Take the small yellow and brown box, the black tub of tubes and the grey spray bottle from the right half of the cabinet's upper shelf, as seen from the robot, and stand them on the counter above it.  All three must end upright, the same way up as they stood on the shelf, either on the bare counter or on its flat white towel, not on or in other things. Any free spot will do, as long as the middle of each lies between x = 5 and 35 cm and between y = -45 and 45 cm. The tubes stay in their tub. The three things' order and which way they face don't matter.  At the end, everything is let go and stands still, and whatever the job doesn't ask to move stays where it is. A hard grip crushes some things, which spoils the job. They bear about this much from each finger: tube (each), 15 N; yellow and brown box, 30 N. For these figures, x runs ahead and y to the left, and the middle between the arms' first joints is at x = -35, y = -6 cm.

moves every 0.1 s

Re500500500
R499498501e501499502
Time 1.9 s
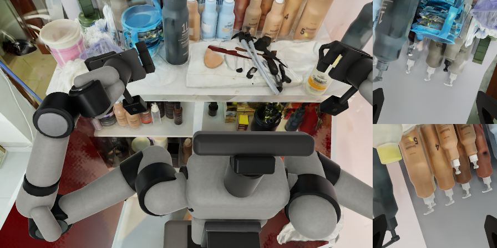C557 R591609369501537593406470513089e627656285 L466610370502535593405529491089e423655288

R499498503500499501500e501498504
R499498506500498501500e502498506
R499497507500498502500e503497508
R498495508500497502500e503496509
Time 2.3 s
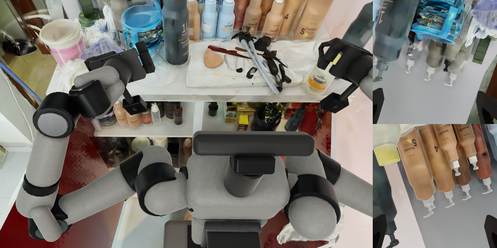C557 R591609371498538592406468512089e628656286 L466610370502535593405529491089e423655288

R498494510500497502500e503495510
R497494512500497502500e504494511
R496493512500496503500e504493513
R494493513499495503500e504493514
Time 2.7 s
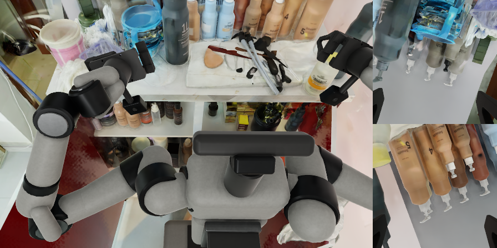C557 R591609376493540591407465509089e629654291 L466610370502535593405529491089e423655288

R494492515499495503500e504491515
R493491516500495503500e504490516
R492491516499495503500e504489516
R490491516499495503500e504488517
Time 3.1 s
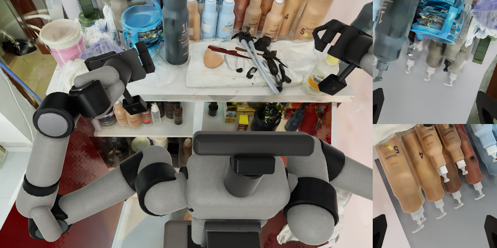C557 R589608382486542590408461504089e631652296 L466610370502535593405529491089e423655288

R489490516499495503500e504486517
R487491516498494502500e503485518
R485491517498494502500e503483518
R484490516498494502500e502482517
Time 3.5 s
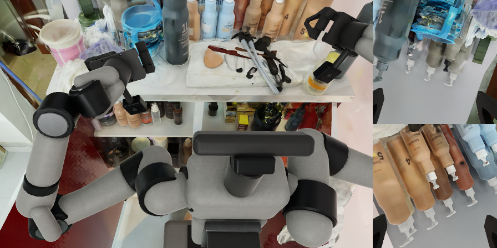C557 R584607390476546585410456499089e632646304 L466610370502535593405529491089e423655288

R482491515498494501500e502481516
R482492515498494501500e501480516
R480492514497494500500e501478515
R479493513497494500500e500477515
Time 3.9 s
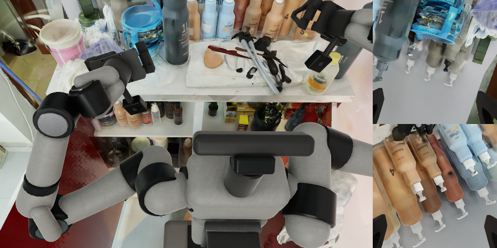C557 R577606397468551580411455494089e633639310 L466610370502535593405529491089e423655288

R478493511497494499500e499476513
R478496509497494499500e499476511
R477497508497495498500e498475509
R477499507496495498500e497474508
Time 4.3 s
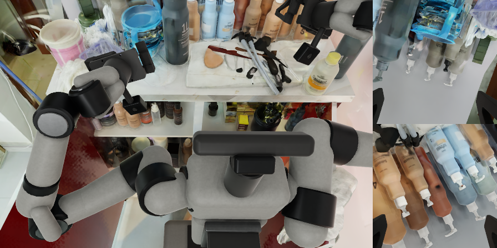C557 R568608401463558573411455490089e632630315 L466610370502535593405529491089e423655288

R477500505496496497500e496474507
R478500502496496497500e496473505
R478503500496496496500e495473502
R481505499496497496500e495474500
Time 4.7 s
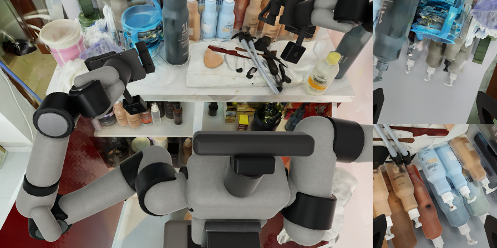C557 R558612402461566565410458489089e630621317 L466610370502535593405529491089e423655288

R482507498497497496500e495475498
R484509497496498495500e494475497
R486512495496498495500e493475495
R488511493497499494500e493476493
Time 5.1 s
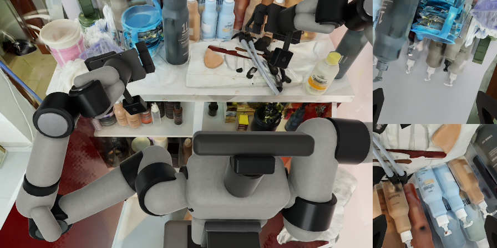C557 R552619401464573557408463488089e628612317 L466610370502535593405529491089e423655288

R490514491496499494500e493477491
R493516490496499494500e493478490
R496516490497500494500e493479488
R498517489497501494500e493481486
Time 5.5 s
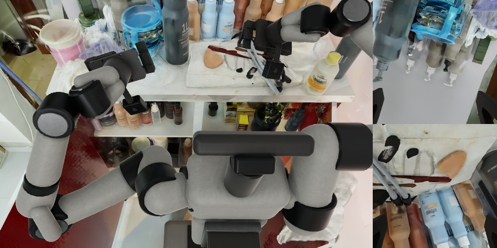C557 R548629396470581550405471490089e625604313 L466610370502535593405529491089e423655288

R500518487497501494500e493482485
R503518487497501494500e493483484
R506519487497501494500e493485483
R507519487498502495500e494487483
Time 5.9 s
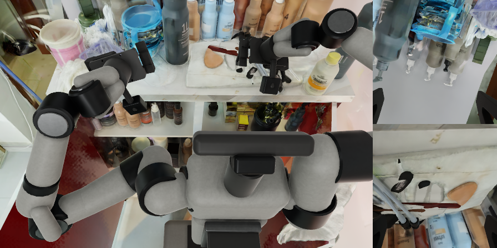C557 R549640390477587544403478493089e622598308 L466610370502535593405529491089e423655288

R509519486498502495500e494488482
R511520485498502495500e494489481
R511519485498502495500e494491482
R513517486498503495500e495492482
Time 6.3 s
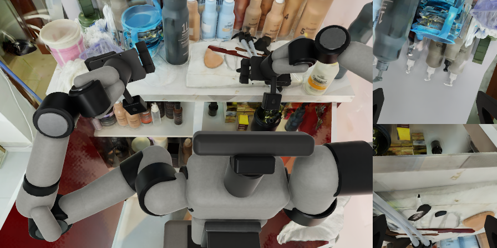C557 R553650383485591539401486496089e620594302 L466610370502535593405529491089e423655288

R513517485498503496500e495493482
R514517486499503496500e495494482
R515516487499503496500e496495483
R514515488499503497500e496497484
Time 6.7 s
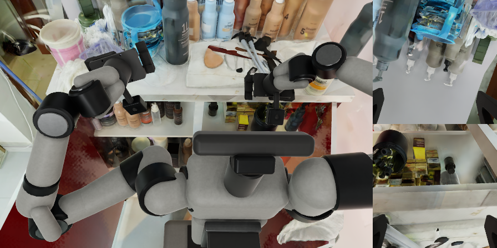C557 R558659375492594535400492500089e618592296 L466610370502535593405529491089e423655288

R514514489499503497500e496497485
R514513489499502497500e497498485
R513511490500502498500e497499486
R512511490500502498500e498500486
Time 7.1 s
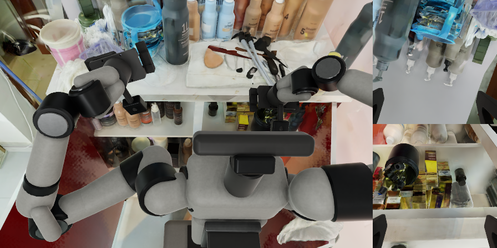C557 R564666370498595532400497503089e617592291 L466610370502535593405529491089e423655288

R511510491500503498500e498500488
R509509492500502499500e498500490
R509507493500502499500e498500491
R507505495e498500492
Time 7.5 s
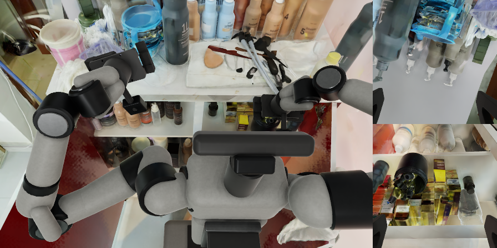C557 R567670366501595530400499506089e616592287 L466610370502535593405529491089e423655288

R506504497500501500500e499500494
R505502498e499500496
R503501499e500500497
Re500500498
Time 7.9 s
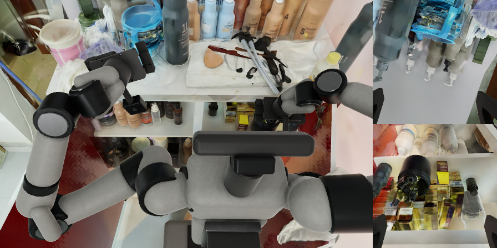C557 R569672365502595530400500507089e616592286 L466610370502535593405529491089e423655288

hold
hold
hold
hold
hold
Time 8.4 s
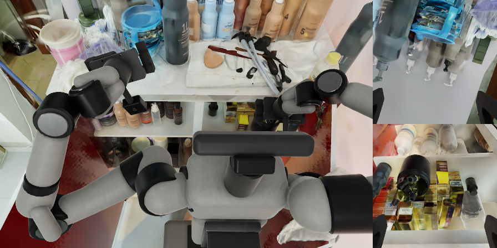C557 R569671365501595530400499507089e616592286 L466610370502535593405529491089e423655288

hold
hold
hold
R501511504501501499460 L498500500
R501522507502501499460 L495499499
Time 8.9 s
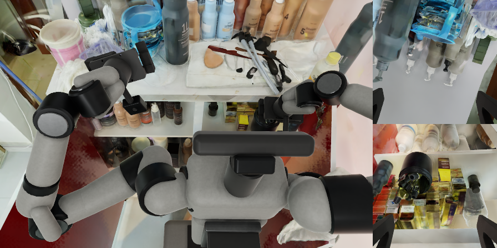C557 R570673367503595532400500508065e616592287 L466610370502535593405529491089e423655288

R500537510503501500460 L489498498
R500547512503501500473 L483497498
R500554513503501500489 L476498497e501507504
R499555516504501500500 L472498497e501508505
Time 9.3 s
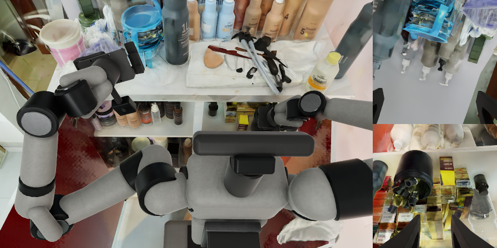C557 R571691373504592539401499511027e616594299 L459610370502537593405529491089e423657289

R502554521506502499500 L470493495
R501553523508501499500 L469492494
R500541525509502499500 L468495496
R500532524509502499500 L469497496
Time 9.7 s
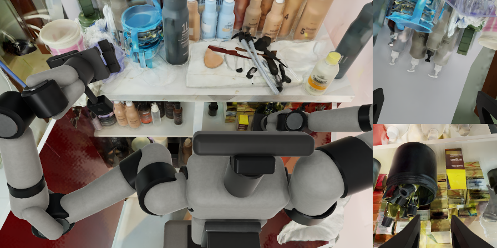C557 R573709384507586551401499514027e616603317 L446606368501535594405529490089e423658290

R501518529510502498500e501525525 L471497496
R503510533512503498500e502523520 L473497496
R505513536511504498500 L478498497
R506520538509503498500 L482499498
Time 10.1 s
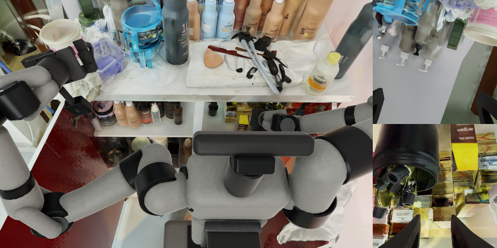C557 R575714398511576564402499518027e616611326 L436605366501535594405529490089e423657290

R502522531505501499500 L489500499
R499522522 L493500500
R497514510 L497501500e500496495
R497506503 L498501501e500497495
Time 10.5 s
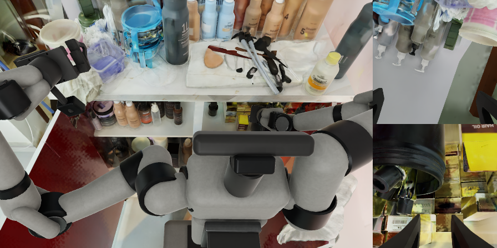C557 R578720406513573567402500519027e614618332 L433605366501536593405530490089e423656290

R496502500 L501501500
R496501500
R496501500
R497501500
R497501500
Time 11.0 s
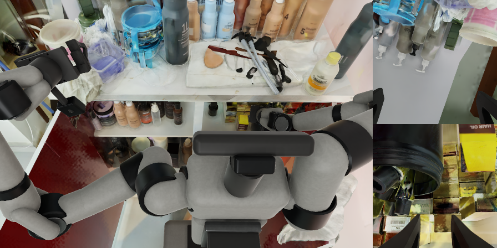C557 R577720407513573567402500519027e614618333 L433605366502536593405529490089e423656289

R498500500
hold
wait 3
R501510508
R501520515
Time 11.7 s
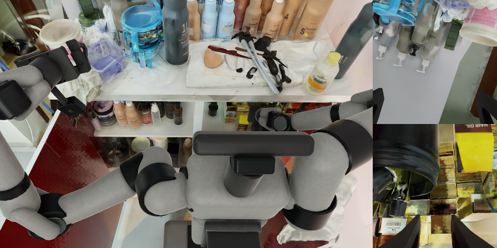C557 R576722409512573567402499518027e613620334 L433605366502536593405529491089e423656289

R502529521
R501534521
R501528518
R500521511
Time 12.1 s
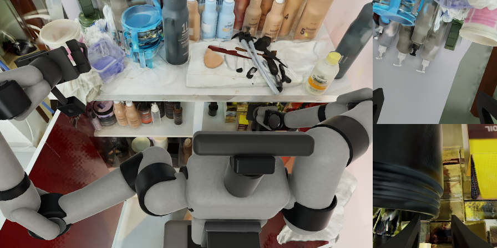C557 R578732418512573567402500519027e610629340 L433605366502536593405529491089e423656289

R500511505
R499504501
hold
hold
R500501499500501500491
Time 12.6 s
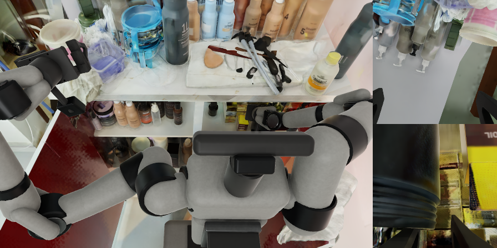C557 R578734418512573567402499518026e609631341 L433605366502536593405529491089e423656289

R500501499500501500491
R500501499500500499484
R501501500500500499487
R500500500500500500490
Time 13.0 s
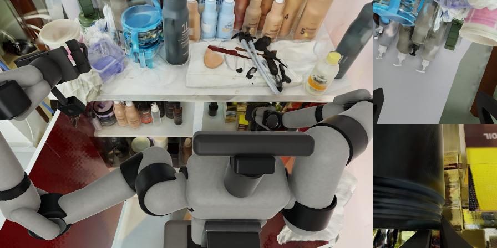C557 R578734418512574567402499518007e609631341 L433605366502536593405529490089e423656289

R500500500500500500493
R500500500500500500495
R501500500500500500495
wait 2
R499494495
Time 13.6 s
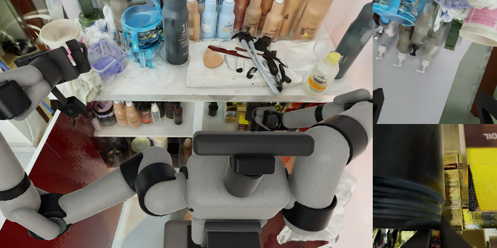C557 R577734418512574567402499518007e609630341 L433605366502536593405529490089e423656289

R497488489
R494483476500498499494
R494476474502497499494
R489474467503495499494
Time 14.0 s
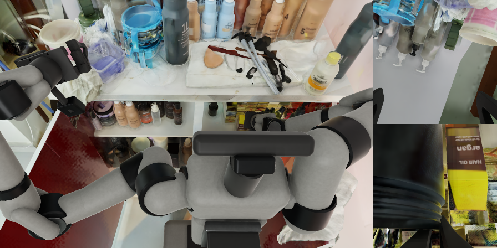C557 R573731405509576565401500514007e612625337 L433605366502536593405529490089e423656289

R485474462503493499494
R478475459502490500494
R476475461503488500494
R470475467504485500494
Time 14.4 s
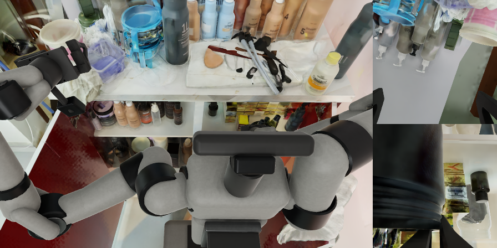C557 R562724386498576565400499497007e614618331 L433605366502536593405529490089e423656289

R465476470503483500494e508491485
R462478475502481500494e508495487
R464482477502482500494
R465484478502481500494
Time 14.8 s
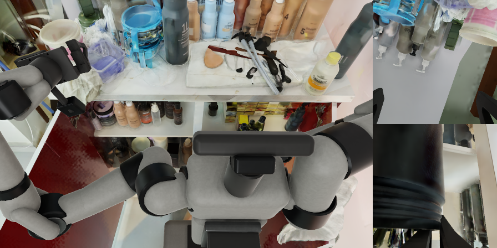C557 R547717375482575563404500472007e615615328 L433605366502536593405529490089e423656289

R460482478502480501494
R455481478502479501494e499499501
R456482477502479501494e500502503
R458483477501480502494
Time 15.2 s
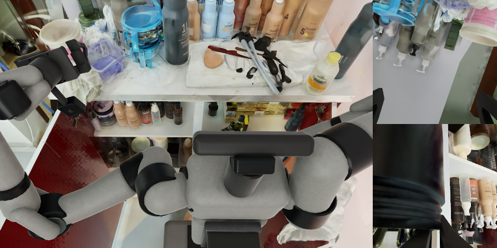C557 R531712365464575556416500447007e614614330 L433605366502536593405529490089e423656289

R461486475500480500494
R457482477502479501494
R454480477502478502494
R455479476502478501494e485499516
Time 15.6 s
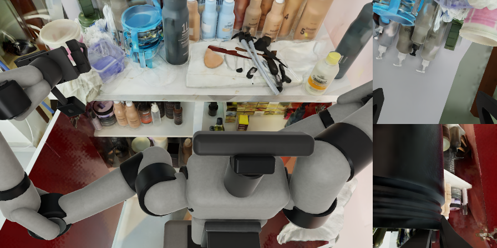C557 R515707356450575544434500425007e608613336 L433605366502536593405529490089e423656289

R455476476501479501494e483497516
R456468478501480502494
R457462479500481501494
R461453486501484501494
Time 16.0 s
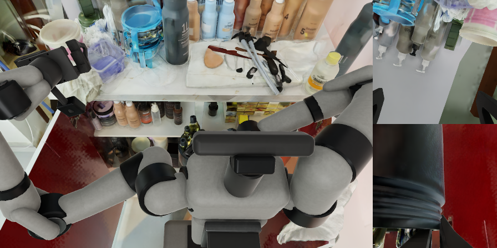C557 R497694348440575529455499411006e601609341 L433605366502536593405529490089e423656289

R466448490501486501494e479464497
R474446496501490501494e484459488
R478443501502492501494
R482442504502495500494
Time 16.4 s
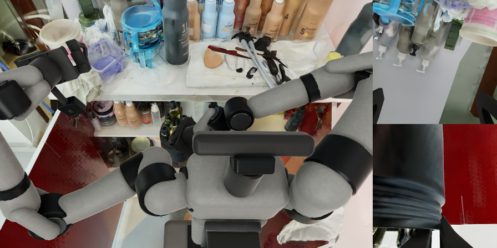C557 R486672347436574521468498405006e595595338 L433605366502536593405529490089e423656289

R486442508
R488443511501499500494
R489442514e493469473
R489442516e491471473
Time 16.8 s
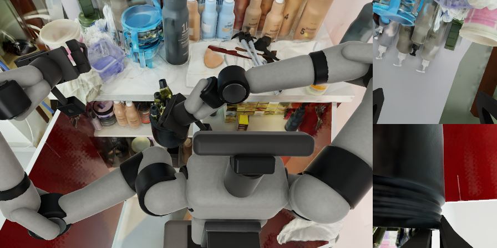C557 R481650349436575518470498405006e593585331 L433605366502536593405529491089e423656289

R489442514503499501494
R489450518
R490460522
R491471529501501501494
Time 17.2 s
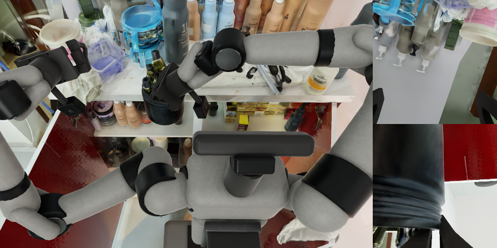C557 R478633358436574520470499405006e588579328 L433605366502536593405529491089e423656289

R490477533501501501494
R491486545501502500494
R491491553501502501494
R492497553500503501494
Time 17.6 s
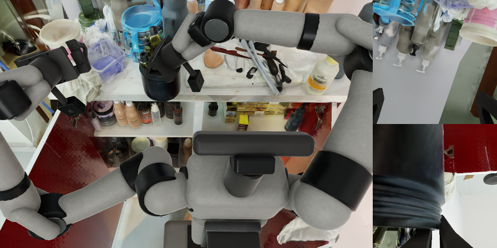C557 R476629377437574522466500406006e582582335 L433605366502536593405529491089e423656289

R492497549
R492501537501501501494
R493505528
R495513516
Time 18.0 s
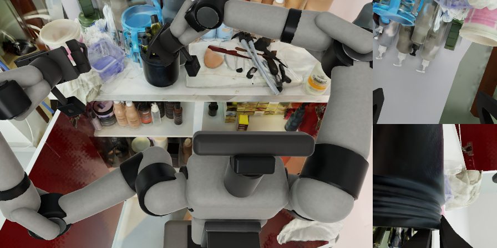C557 R474632391437574523464499407006e577587342 L433605366502536593405529491089e423656289

R496518509
R498516505
R498513503
R498505502e503507505
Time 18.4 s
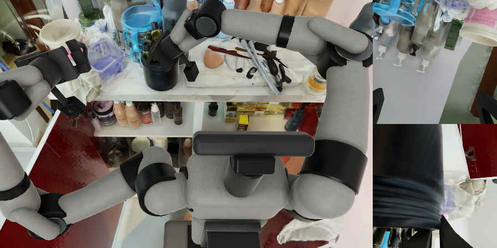C557 R474638393437574523465499407006e577590345 L433605366502536593405529491089e423656289

R499501502e502505504
R500499502
R501499502
R501499502
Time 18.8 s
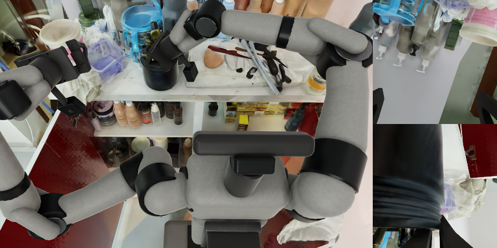C557 R473638393436573523465499406006e578591345 L433605366502536593405529491089e423656289

R501499502
R501499502
hold
hold
R500499501500501500522
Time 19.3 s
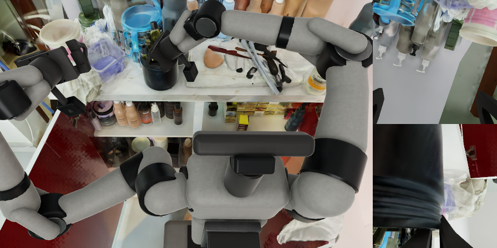C557 R473638393436573524464500407008e578591345 L433605366502536593405529491089e423656289

R500499501500501500522
R500500499499500500517
hold
R500501498
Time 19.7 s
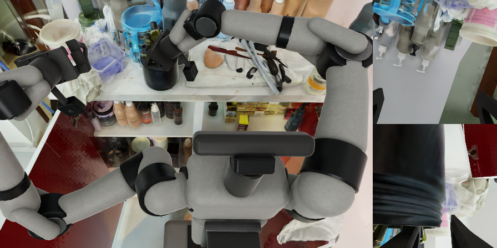C557 R473638393437573525464500407026e578591345 L433605366502536593405529491089e423656289

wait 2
R505496497
R509490496
R517482494
R521476490500501500500
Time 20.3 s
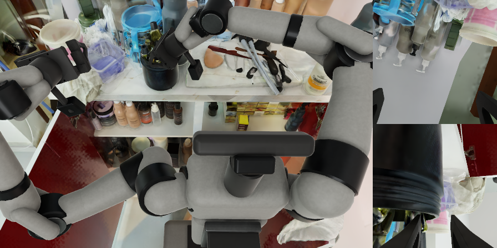C557 R478634391437574524464499407027e581589342 L433605366502536593405529491089e423656289

R523481485500503499500
R523487481500504498500
R522501475499507495500
R522511471499510494500
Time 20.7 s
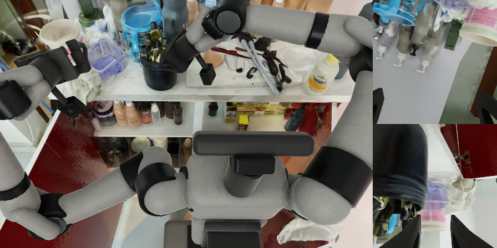C557 R486632381442577526458498409027e588583333 L433605366502536593405529491089e423656289

R523522471498512494500
R525525476499513494500
R531534485498516494540
R533539488498518495540
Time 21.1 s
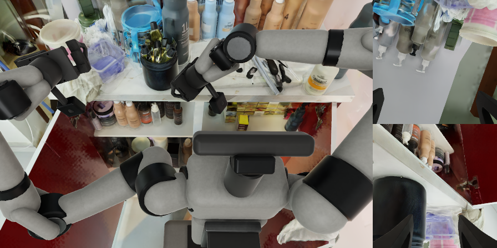C557 R497645371455583532441499419050e593580324 L433605366502536593405529491089e423656289

R534543494498519496527
R534543497497519496507
R534544500497519497500
R534544500497519497500
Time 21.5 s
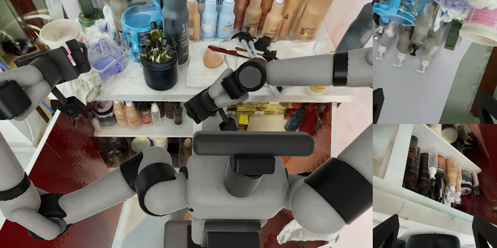C557 R511664369469587539422500438067e598582320 L433605366502536593405529491089e423656289

R537543502497519498500
R539542504497519498500
R542540508499519499500
R542537509500519499500
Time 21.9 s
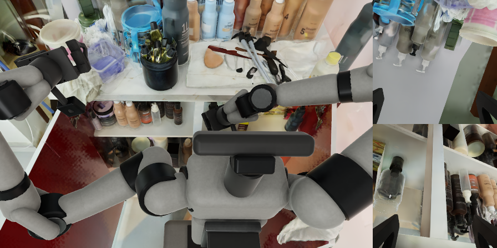C557 R527681370482589541408500461067e603586319 L433605366502536593405529491089e423656289

R545534511500519500500e510509496
R546532514501519500500e510509496
R548529518502518500500
R549527519503518500500
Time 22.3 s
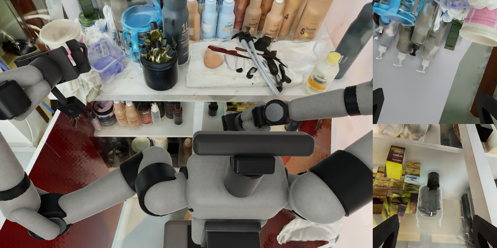C557 R546694374493589545401500486067e607591318 L433605366502536593405529491089e423656289

R551528517502519500500
R549528517503519500500
R546526518504519500500e518524501
R544525515504519500500e519526501
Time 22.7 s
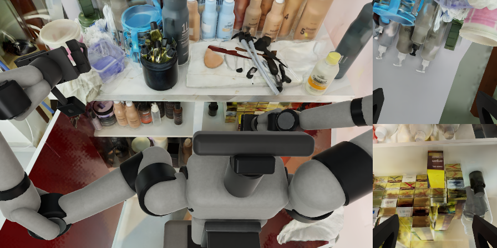C557 R565705380505587549401499512067e612598319 L433605366502536593405529491089e423656289

R540522515505520499500
R536519515506520498500
R528514514507518497500
R523512514507517496500e506524513
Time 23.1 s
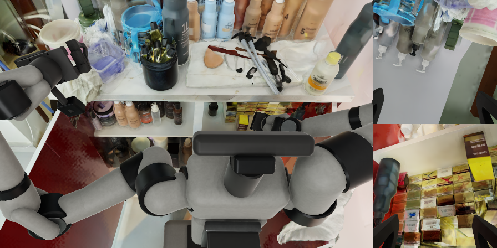C557 R579711386522582553408499539067e615606322 L433605366502536593405529491089e423656289

R517510514507517496500e504525515
R516510512507518496500
R515508511507517495500
R508505513508516495500
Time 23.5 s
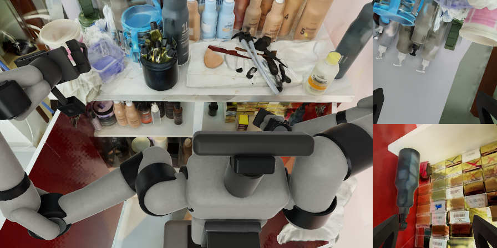C557 R585714390539575553419500559067e615614328 L433605366502536593405529491089e423656289

R508503515508516494500
R507504513507516493500
R507504513506516493500
R506504515506516493500e482522523
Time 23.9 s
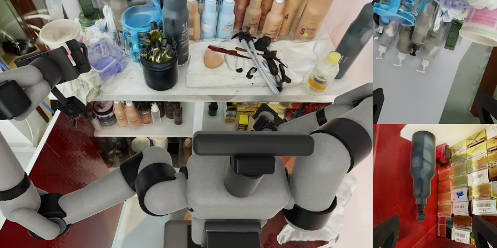C557 R591715396561564547439501579067e608623340 L433605366502536593405529491089e423656289

R507504515506516493500e478520523
R507505513506516493500
R507505512505514493500
R508507510503512493500
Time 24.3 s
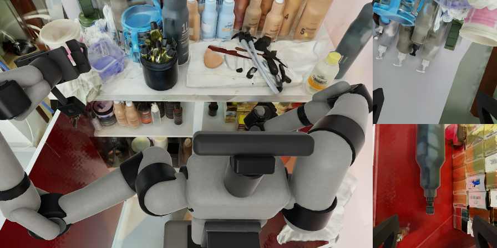C557 R596716402577553536458499591067e600630347 L433605366502536593405529491089e423656289

R518512512502510494500
R526516514502509496500e486514508
R528517511501506498500e492511504
R522514511
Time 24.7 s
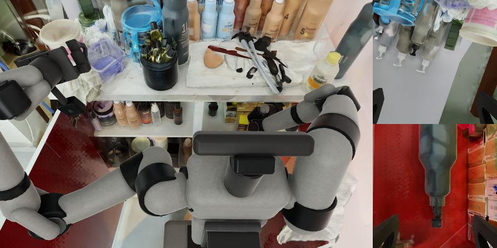C557 R606722407583547529467499594067e596635350 L433605366502536593405529491089e423656289

R510509506
R506505499
R503501499
R502500500
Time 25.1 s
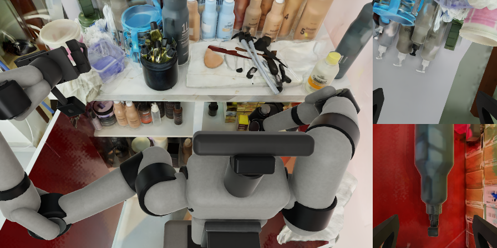C557 R607723408583548529467499594067e597636350 L433605366502536593405529491089e423656289

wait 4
R508504502
R515508505
R524514506
R527517507
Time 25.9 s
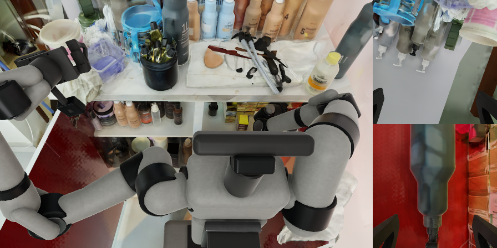C557 R614727410583548530467499594067e599639349 L433605366502536593405529491089e423656289

R526517506
R523514505
R517511504
R513508504
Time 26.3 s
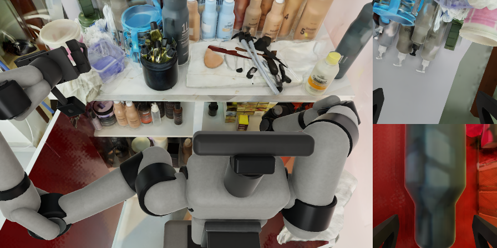C557 R623732413583548529467499594067e600644347 L433605366502536593405529491089e423656289

R506505502
hold
hold
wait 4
R499500500500500500495
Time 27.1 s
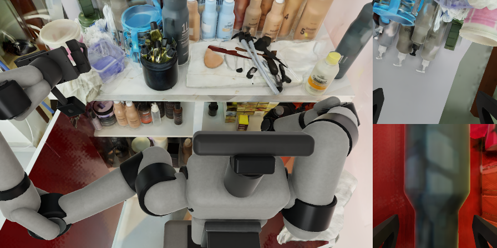C557 R624733413583548529467500594066e601645347 L433605366502536593405529491089e423656289

R499500500500500500495
R499500500500500500490
R500500500500500500490
R500500500500500500490
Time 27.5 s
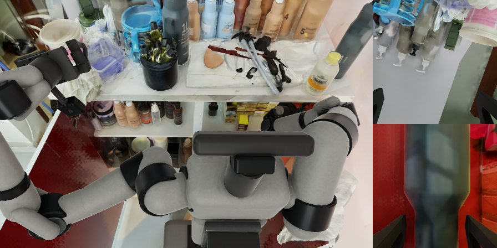C557 R624733413583548529467500594052e601645347 L433605366502536593405529491089e423656289

R500500500500500500490
R500500500500500500490
R500500500500500500490
R500500500500500500490
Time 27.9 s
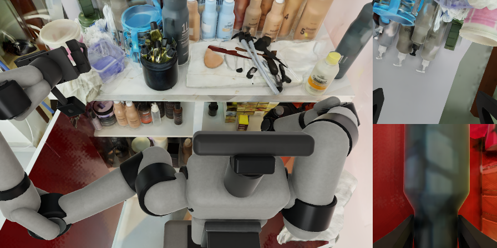C557 R624733413583548529467500594038e601645347 L433605366502536593405529491089e423656289

R500499500500500500490
R500500500500500500490
R500499500500500500490
R500499500500500500505
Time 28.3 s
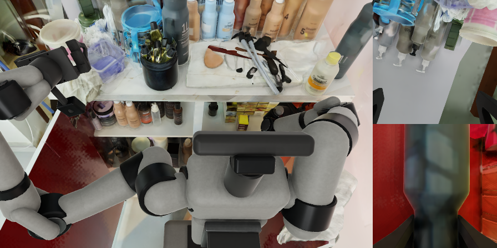C557 R624733413583548529467500594036e601645347 L433605366502536593405529491089e423656289

hold
R493496499
R484493498
R476491496500497501500
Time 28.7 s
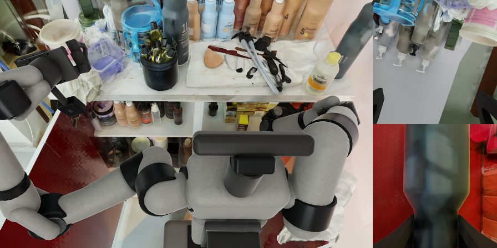C557 R621733411583549528467501594036e601643347 L433605366502536593405529491089e423656289

R472487498500493503500
R477486495500489504500
R484486492499486504500
R488488489498484505500
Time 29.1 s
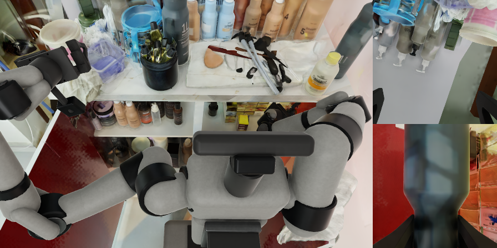C557 R610730407573555540452501588036e604636345 L433605366502536593405529491089e423656289

R484488489497482506500
R480487490497481506500
R481486489497481505500
R479486488497481505500
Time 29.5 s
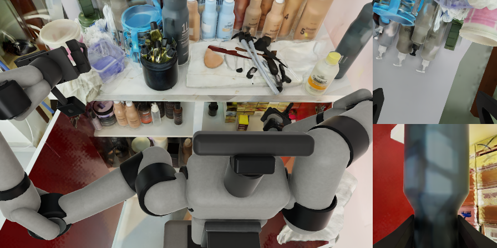C557 R601727402555564553430501571036e610627339 L433605366502536593405529491089e423656289

R477486488497481504500
R474485488497481504500
R471485487497481503500e511482482
R468484487498480502500e511485482
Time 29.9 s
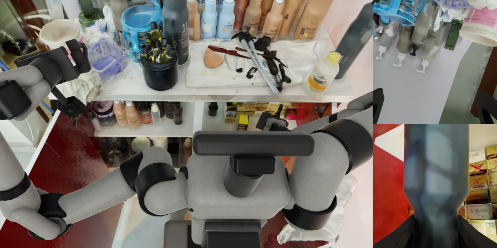C557 R589723396535571561413501549036e613619333 L433605366502536593405529491089e423656289

R467486484498481502500
R464484484499480502500
R461484483499480501500
R458482484499480501500e505490488
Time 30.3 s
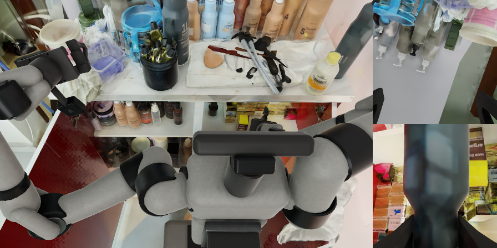C557 R574718388516574565403501523036e614614329 L433605366502536593405529491089e423656289

R456482484500479501500e506494489
R457483483500480501500
R458485482499480501500
R455484482499479501500
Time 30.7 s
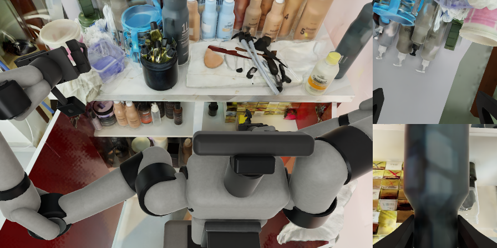C557 R557713381497576565400500495036e615611326 L433605366502536593405529491089e423656289

R452483481500478500500e500498499
R452483480500478500500e500500501
R456484480499481501500
R458484479499480500500
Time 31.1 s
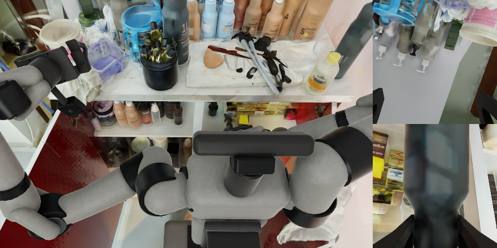C557 R539708373479577560406500467037e614609327 L433605366502536593405529491089e423656289

R452477481500478501500
R453465486502478502500
R458458487502479502500
R466449491503483502500
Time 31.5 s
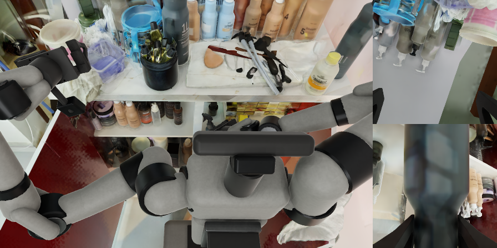C557 R521694368461576552419499441037e610602327 L433605366502536593405529491089e423656289

R472444495504485503500
R482440500505488504500
R489440505505491504500
R493438507505494504500e498472461
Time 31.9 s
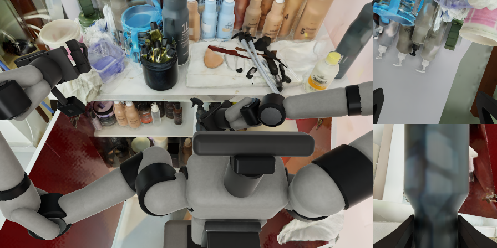C557 R513671368449571548430499428037e610592317 L433605366502536593405529491089e423656289

R496438508505495505500e496474460
R497437510506495504500
R499436513506496505500
R499441512505496505500
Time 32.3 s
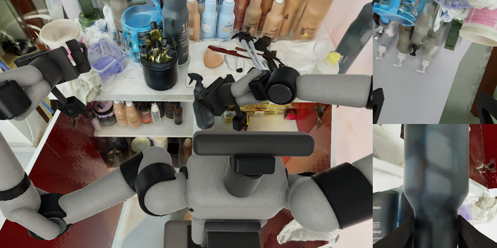C557 R511646371441565548437499423037e608584304 L433605366502536593405529491089e423656289

R500445512504497505500
R500455519504498505500e493491489
R499463525504499505500e491492498
R498475535505501505500
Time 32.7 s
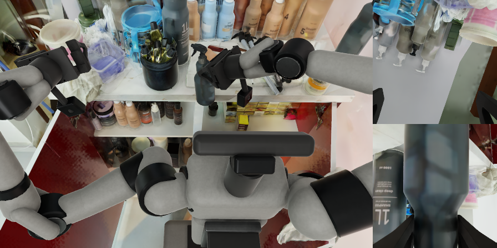C557 R513631378437560550438500422037e607582301 L433605366502536593405529491089e423656289

R496483539504500506500
R498492547504501506500
R499496551504502505500
R497502540503502504500
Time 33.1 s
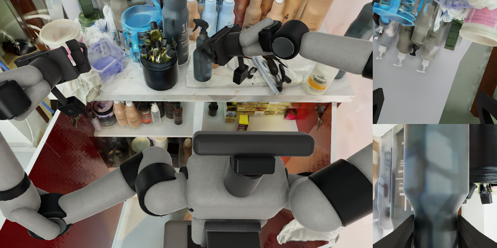C557 R513626399435551556435500424037e604583312 L433605366502536593405529491089e423656289

R496506530503501504500
R497515518502500502500
R498521510
R499522504
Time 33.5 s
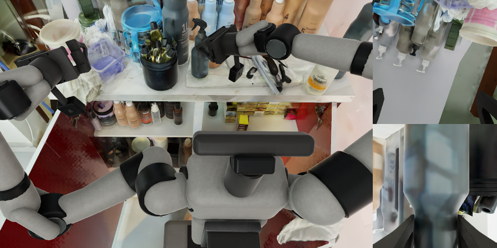C557 R512632405434549556435499424037e604586319 L433605366502536593405529491089e423656289

R499517503
R499508502
R499503501
hold
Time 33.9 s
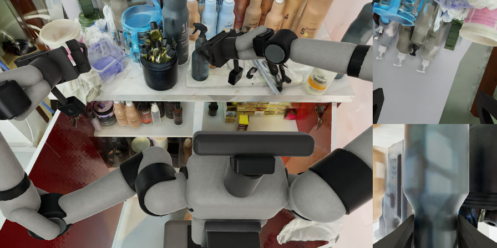C557 R513635406434548557435499424037e604587321 L433605366502536593405529491089e423656289

hold
R499500500502500500533
R499500500502500500533
R499500499500500500522
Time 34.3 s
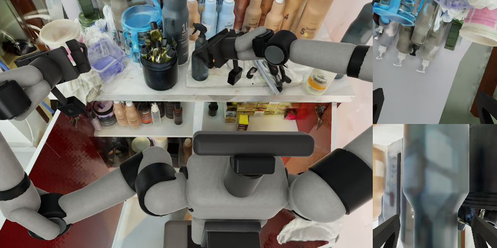C557 R512635406433548557435500424066e604587321 L433605366502536593405529491089e423656289

R500500500500501500505
hold
hold
hold
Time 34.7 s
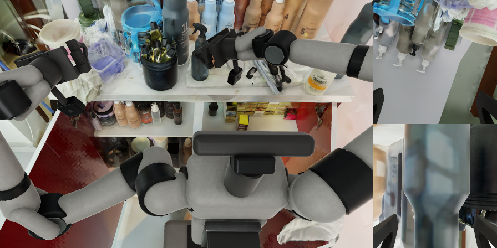C557 R512635406434548558434500425069e604587320 L433605366502536593405529491089e423656289

R506499495
R512498491
R522496484
R528494478
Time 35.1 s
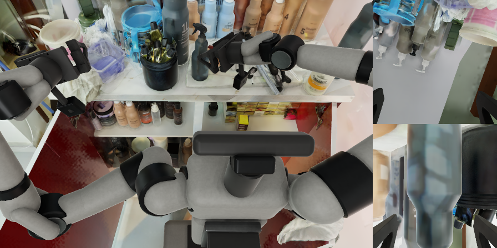C557 R517636401434548558434499425069e607587314 L433605366502536593405529491089e423656289

R532502471498500497500
R533508469496501494500
R532519464493501491500
R530526461491502489500
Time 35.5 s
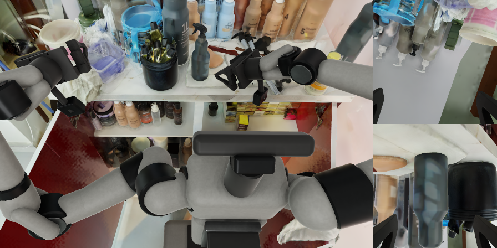C557 R530643387440560554433499426069e612587300 L433605366502536593405529491089e423656289

R529533462490503489500
R528534465491504489500
R527540472491507489495
R523544478492509490495
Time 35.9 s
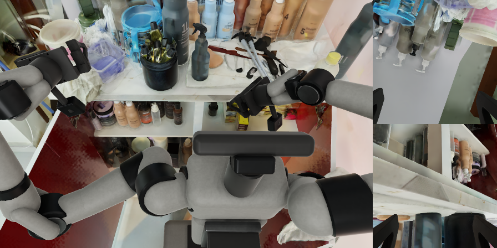C557 R540659373454575547428499431066e613589292 L433605366502536593405529491089e423656289

R518551486492511491494
R515554491492512492500
R511559497492514495500
R509560502493516497500e496506544
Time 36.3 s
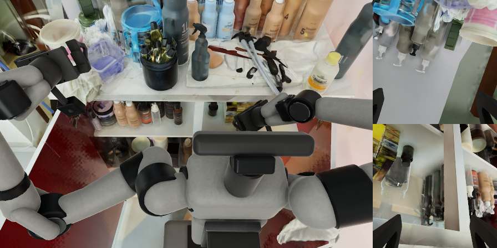C557 R546681370471583547416501446062e614591299 L433605366502536593405529491089e423656289

R510560508495517499500e498513547
R513557514498518499500
R515554517501519501500
R517551518503518502500
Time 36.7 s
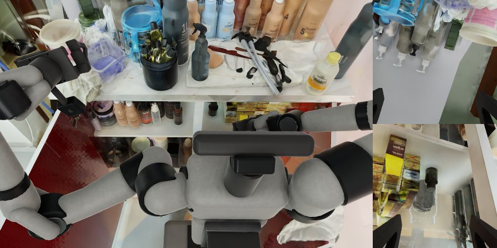C557 R552703377483583553404500471062e614600317 L433605366502536593405529491089e423656289

R517544522506518502500
R517540523508517501500e508544526
R515538521508516501500e508547522
R517538521508517502500
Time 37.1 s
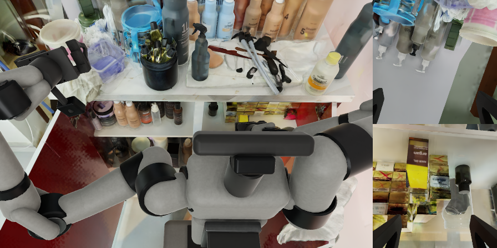C557 R560718386497576565400500496062e616616328 L433605366502536593405529491089e423656289

R515540525506513500500
R508540531505509500500
R503533529503505501500
R500527521
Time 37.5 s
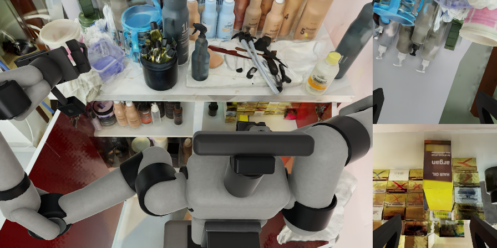C557 R565732398506571570400500508062e614630336 L433605366502536593405529491089e423656289

R498514511
R497505504
hold
R498501499
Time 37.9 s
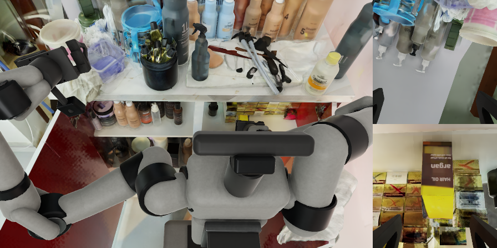C557 R565734400506571570400500508062e613632337 L433605366502536593405529491089e423656289

R498501499
hold
hold
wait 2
R500507507
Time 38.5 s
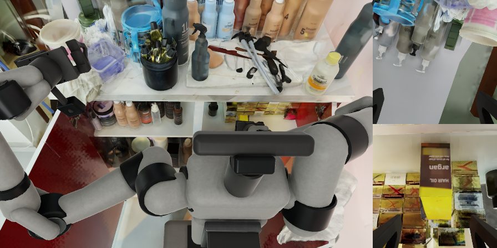C557 R564735400505571570400499507062e612633337 L433605366502536593405529491089e423656289

R500514513
R501523519500501499500
R501529521
R499527521
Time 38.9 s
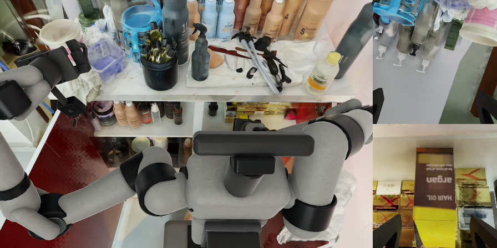C557 R565743409506571570400500508062e609640341 L433605366502536593405529491089e423656289

R499524518
R499518514
R500514510
R500507505
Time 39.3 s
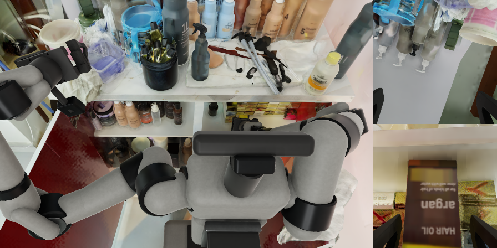C557 R565750414505571570400500508062e605646343 L433605366502536593405529491089e423656289

R500502501
hold
hold
R501500500501500500495
R501500500501500500495
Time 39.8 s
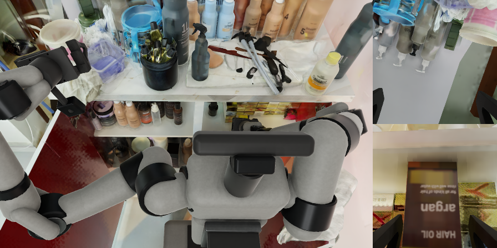C557 R565750414505571570400500508058e605646343 L433605366502536593405529491089e423656289

R500500500500500500492
R500499501500500500492
R500500500500500500492
R500500500501500500492
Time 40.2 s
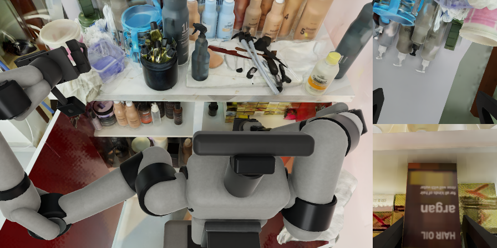C557 R565750414505571570400500508046e605647343 L433605366502536593405529491089e423656289

R500500500500500500492
R500499501500500500492
R500500500500500500492
R501500500500500500495
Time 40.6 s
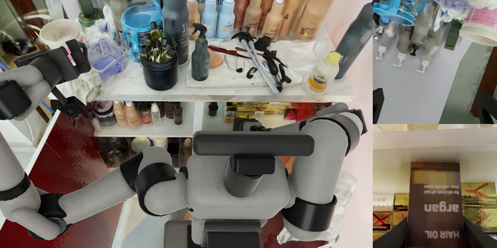C557 R565750414505571570400499508041e605646343 L433605366502536593405529491089e423656289

R500500500500500500495
R500493496500500500506
R500485491
R496475483499496499500
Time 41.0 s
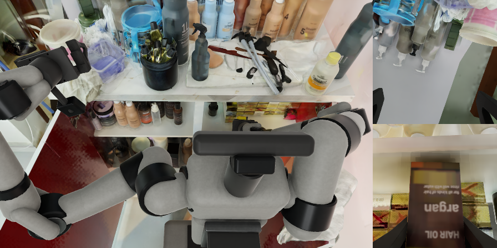C557 R563747410503572569400498506041e607643342 L433605366502536593405529491089e423656289

R496465482499494499500
R489458477497489499500
R483456472496485498500
R480455470497482498500
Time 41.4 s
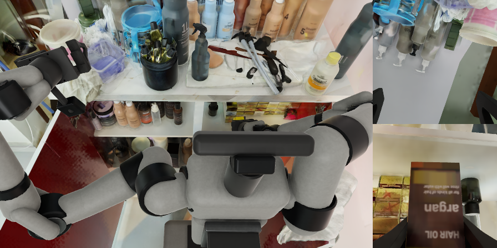C557 R555732399491576564401499488041e611628338 L433605366502536593405529491089e423656289

R479454470497481499500
R482455468497481499500
R483455468498481498500
R484456467499481498500
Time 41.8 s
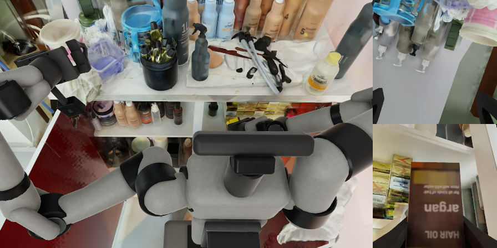C557 R546715384475580555408499460041e613612330 L433605366502536593405529491089e423656289

R484457466499481498500
R487455471500483499500
R489452476501485499500e506473462
R492446484502488499500e506474457
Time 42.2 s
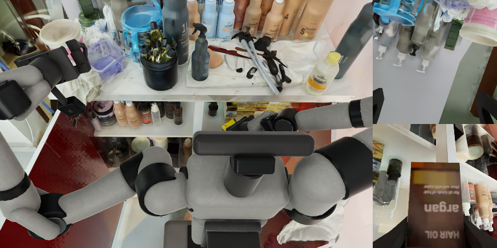C557 R539698371464582545421499439041e614599317 L433605366502536593405529491089e423656289

R492441489502490500500
R495437497503493501500
R496437500503495502500
R499438505503497503500
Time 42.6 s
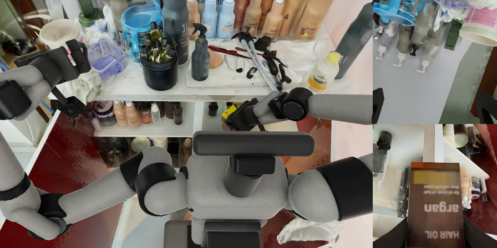C557 R537674369458580543428499431041e614591302 L433605366502536593405529491089e423656289

R499438506503498503500
R500443509503499502500e491486473
R499447511504499502500e490487480
R499457520504499501500
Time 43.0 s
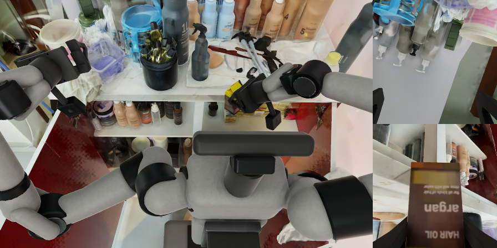C557 R536651373455577545430500429041e611586293 L433605366502536593405529491089e423656289

R496465524503499502500
R498480534502501502500
R496488540501501503500
R495497546501501503500
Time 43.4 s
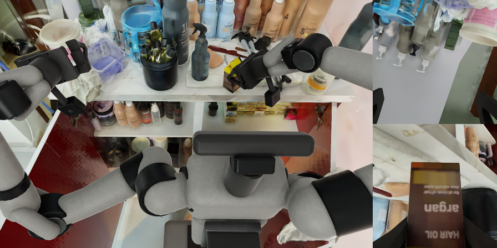C557 R535642388453574548429500430041e608584301 L433605366502536593405529491089e423656289

R494499551502501503500
R495507542
R496511532501500501500
R497518518
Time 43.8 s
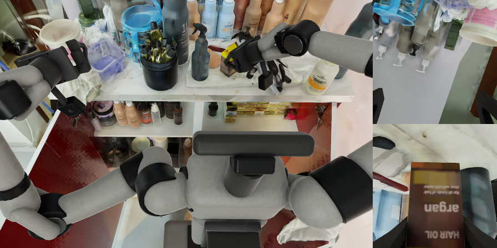C557 R535645403452572550428500431041e606585314 L433605366502536593405529491089e423656289

R496522510
R499521505
R502520503e506510508
R502510503e505507505
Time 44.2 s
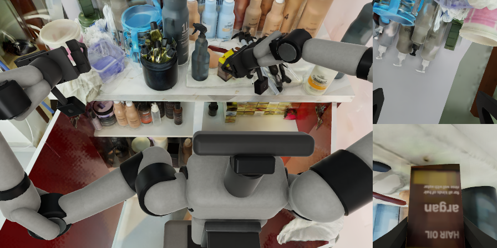C557 R534652405451572550428500430041e606588318 L433605366502536593405529491089e423656289

R501504501
R502502501
R502502501
R502502501
R502501501
R502501501
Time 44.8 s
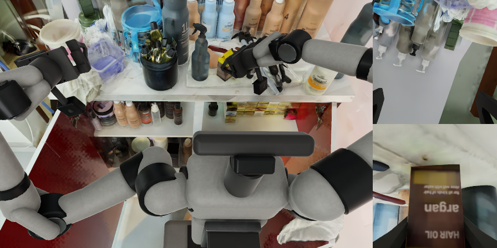C557 R534652405451571550428500430041e607588318 L433605366502536593405529491089e423656289

R502501501
R502501501
R501501501
hold
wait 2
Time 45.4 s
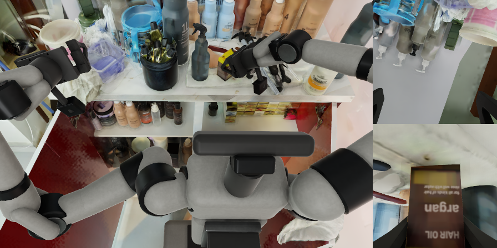C557 R534652406451571551428500430041e607588318 L433605366502536593405529491089e423656289

R501501500500500500529
R501501500500500500529
R500499500500500501519
R499497500
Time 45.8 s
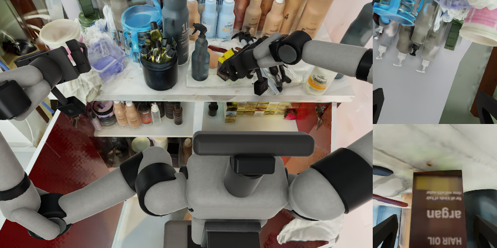C557 R534653406452571551428500431069e607589318 L433605366502536593405529491089e423656289

R499498499
R498498499
R498498499
R503498496
R507497492
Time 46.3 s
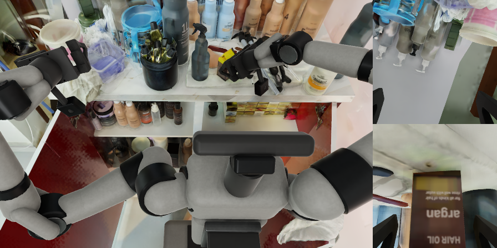C557 R535653405451571550428499431069e608589317 L433605366502536593405529491089e423656289

R513495486
R517493483
R524487478
R528484474
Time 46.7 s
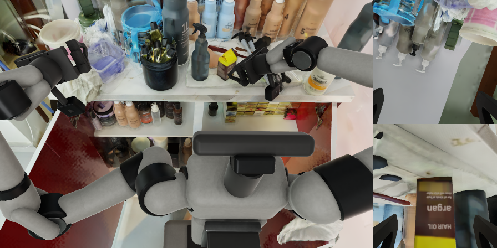C557 R542650397451571550428499431069e611588307 L433605366502536593405529491089e423656289

R529479473
R528477475
R522480479
R518484484
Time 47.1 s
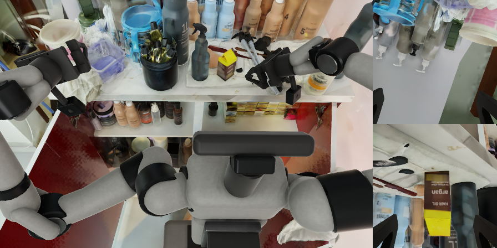C557 R552642387451571551428499431069e614588292 L433605366502536593405529491089e423656289

R509493490e506505488
R504498497e505504497
R501502499
R502504499
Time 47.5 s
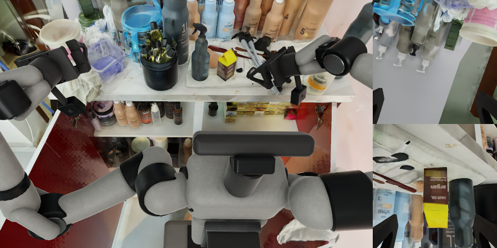C557 R553640386450570551428500430069e615589289 L433605366502536593405529491089e423656289

R501502500
R501502500
R501502500
hold
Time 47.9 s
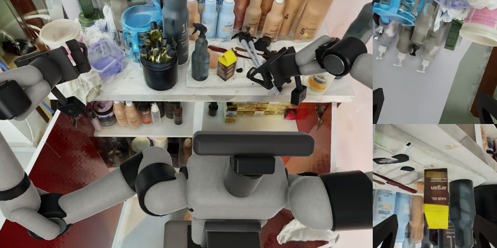C557 R553640386451571551428500431069e615589289 L433605366502536593405529491089e423656289

hold
hold
hold
hold
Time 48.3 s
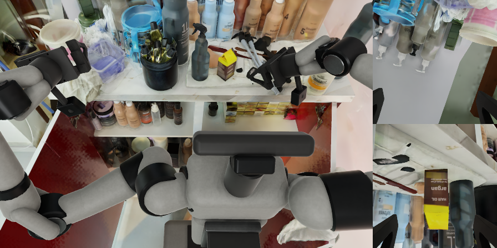C557 R553640386451571551428500431069e615589289 L433605366502536593405529491089e423656289

hold
hold
hold
hold
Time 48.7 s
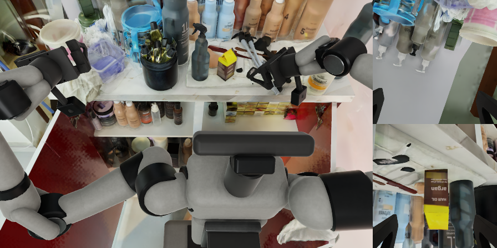C557 R553640386451571551428500431069e615589289 L433605366502536593405529491089e423656289

done
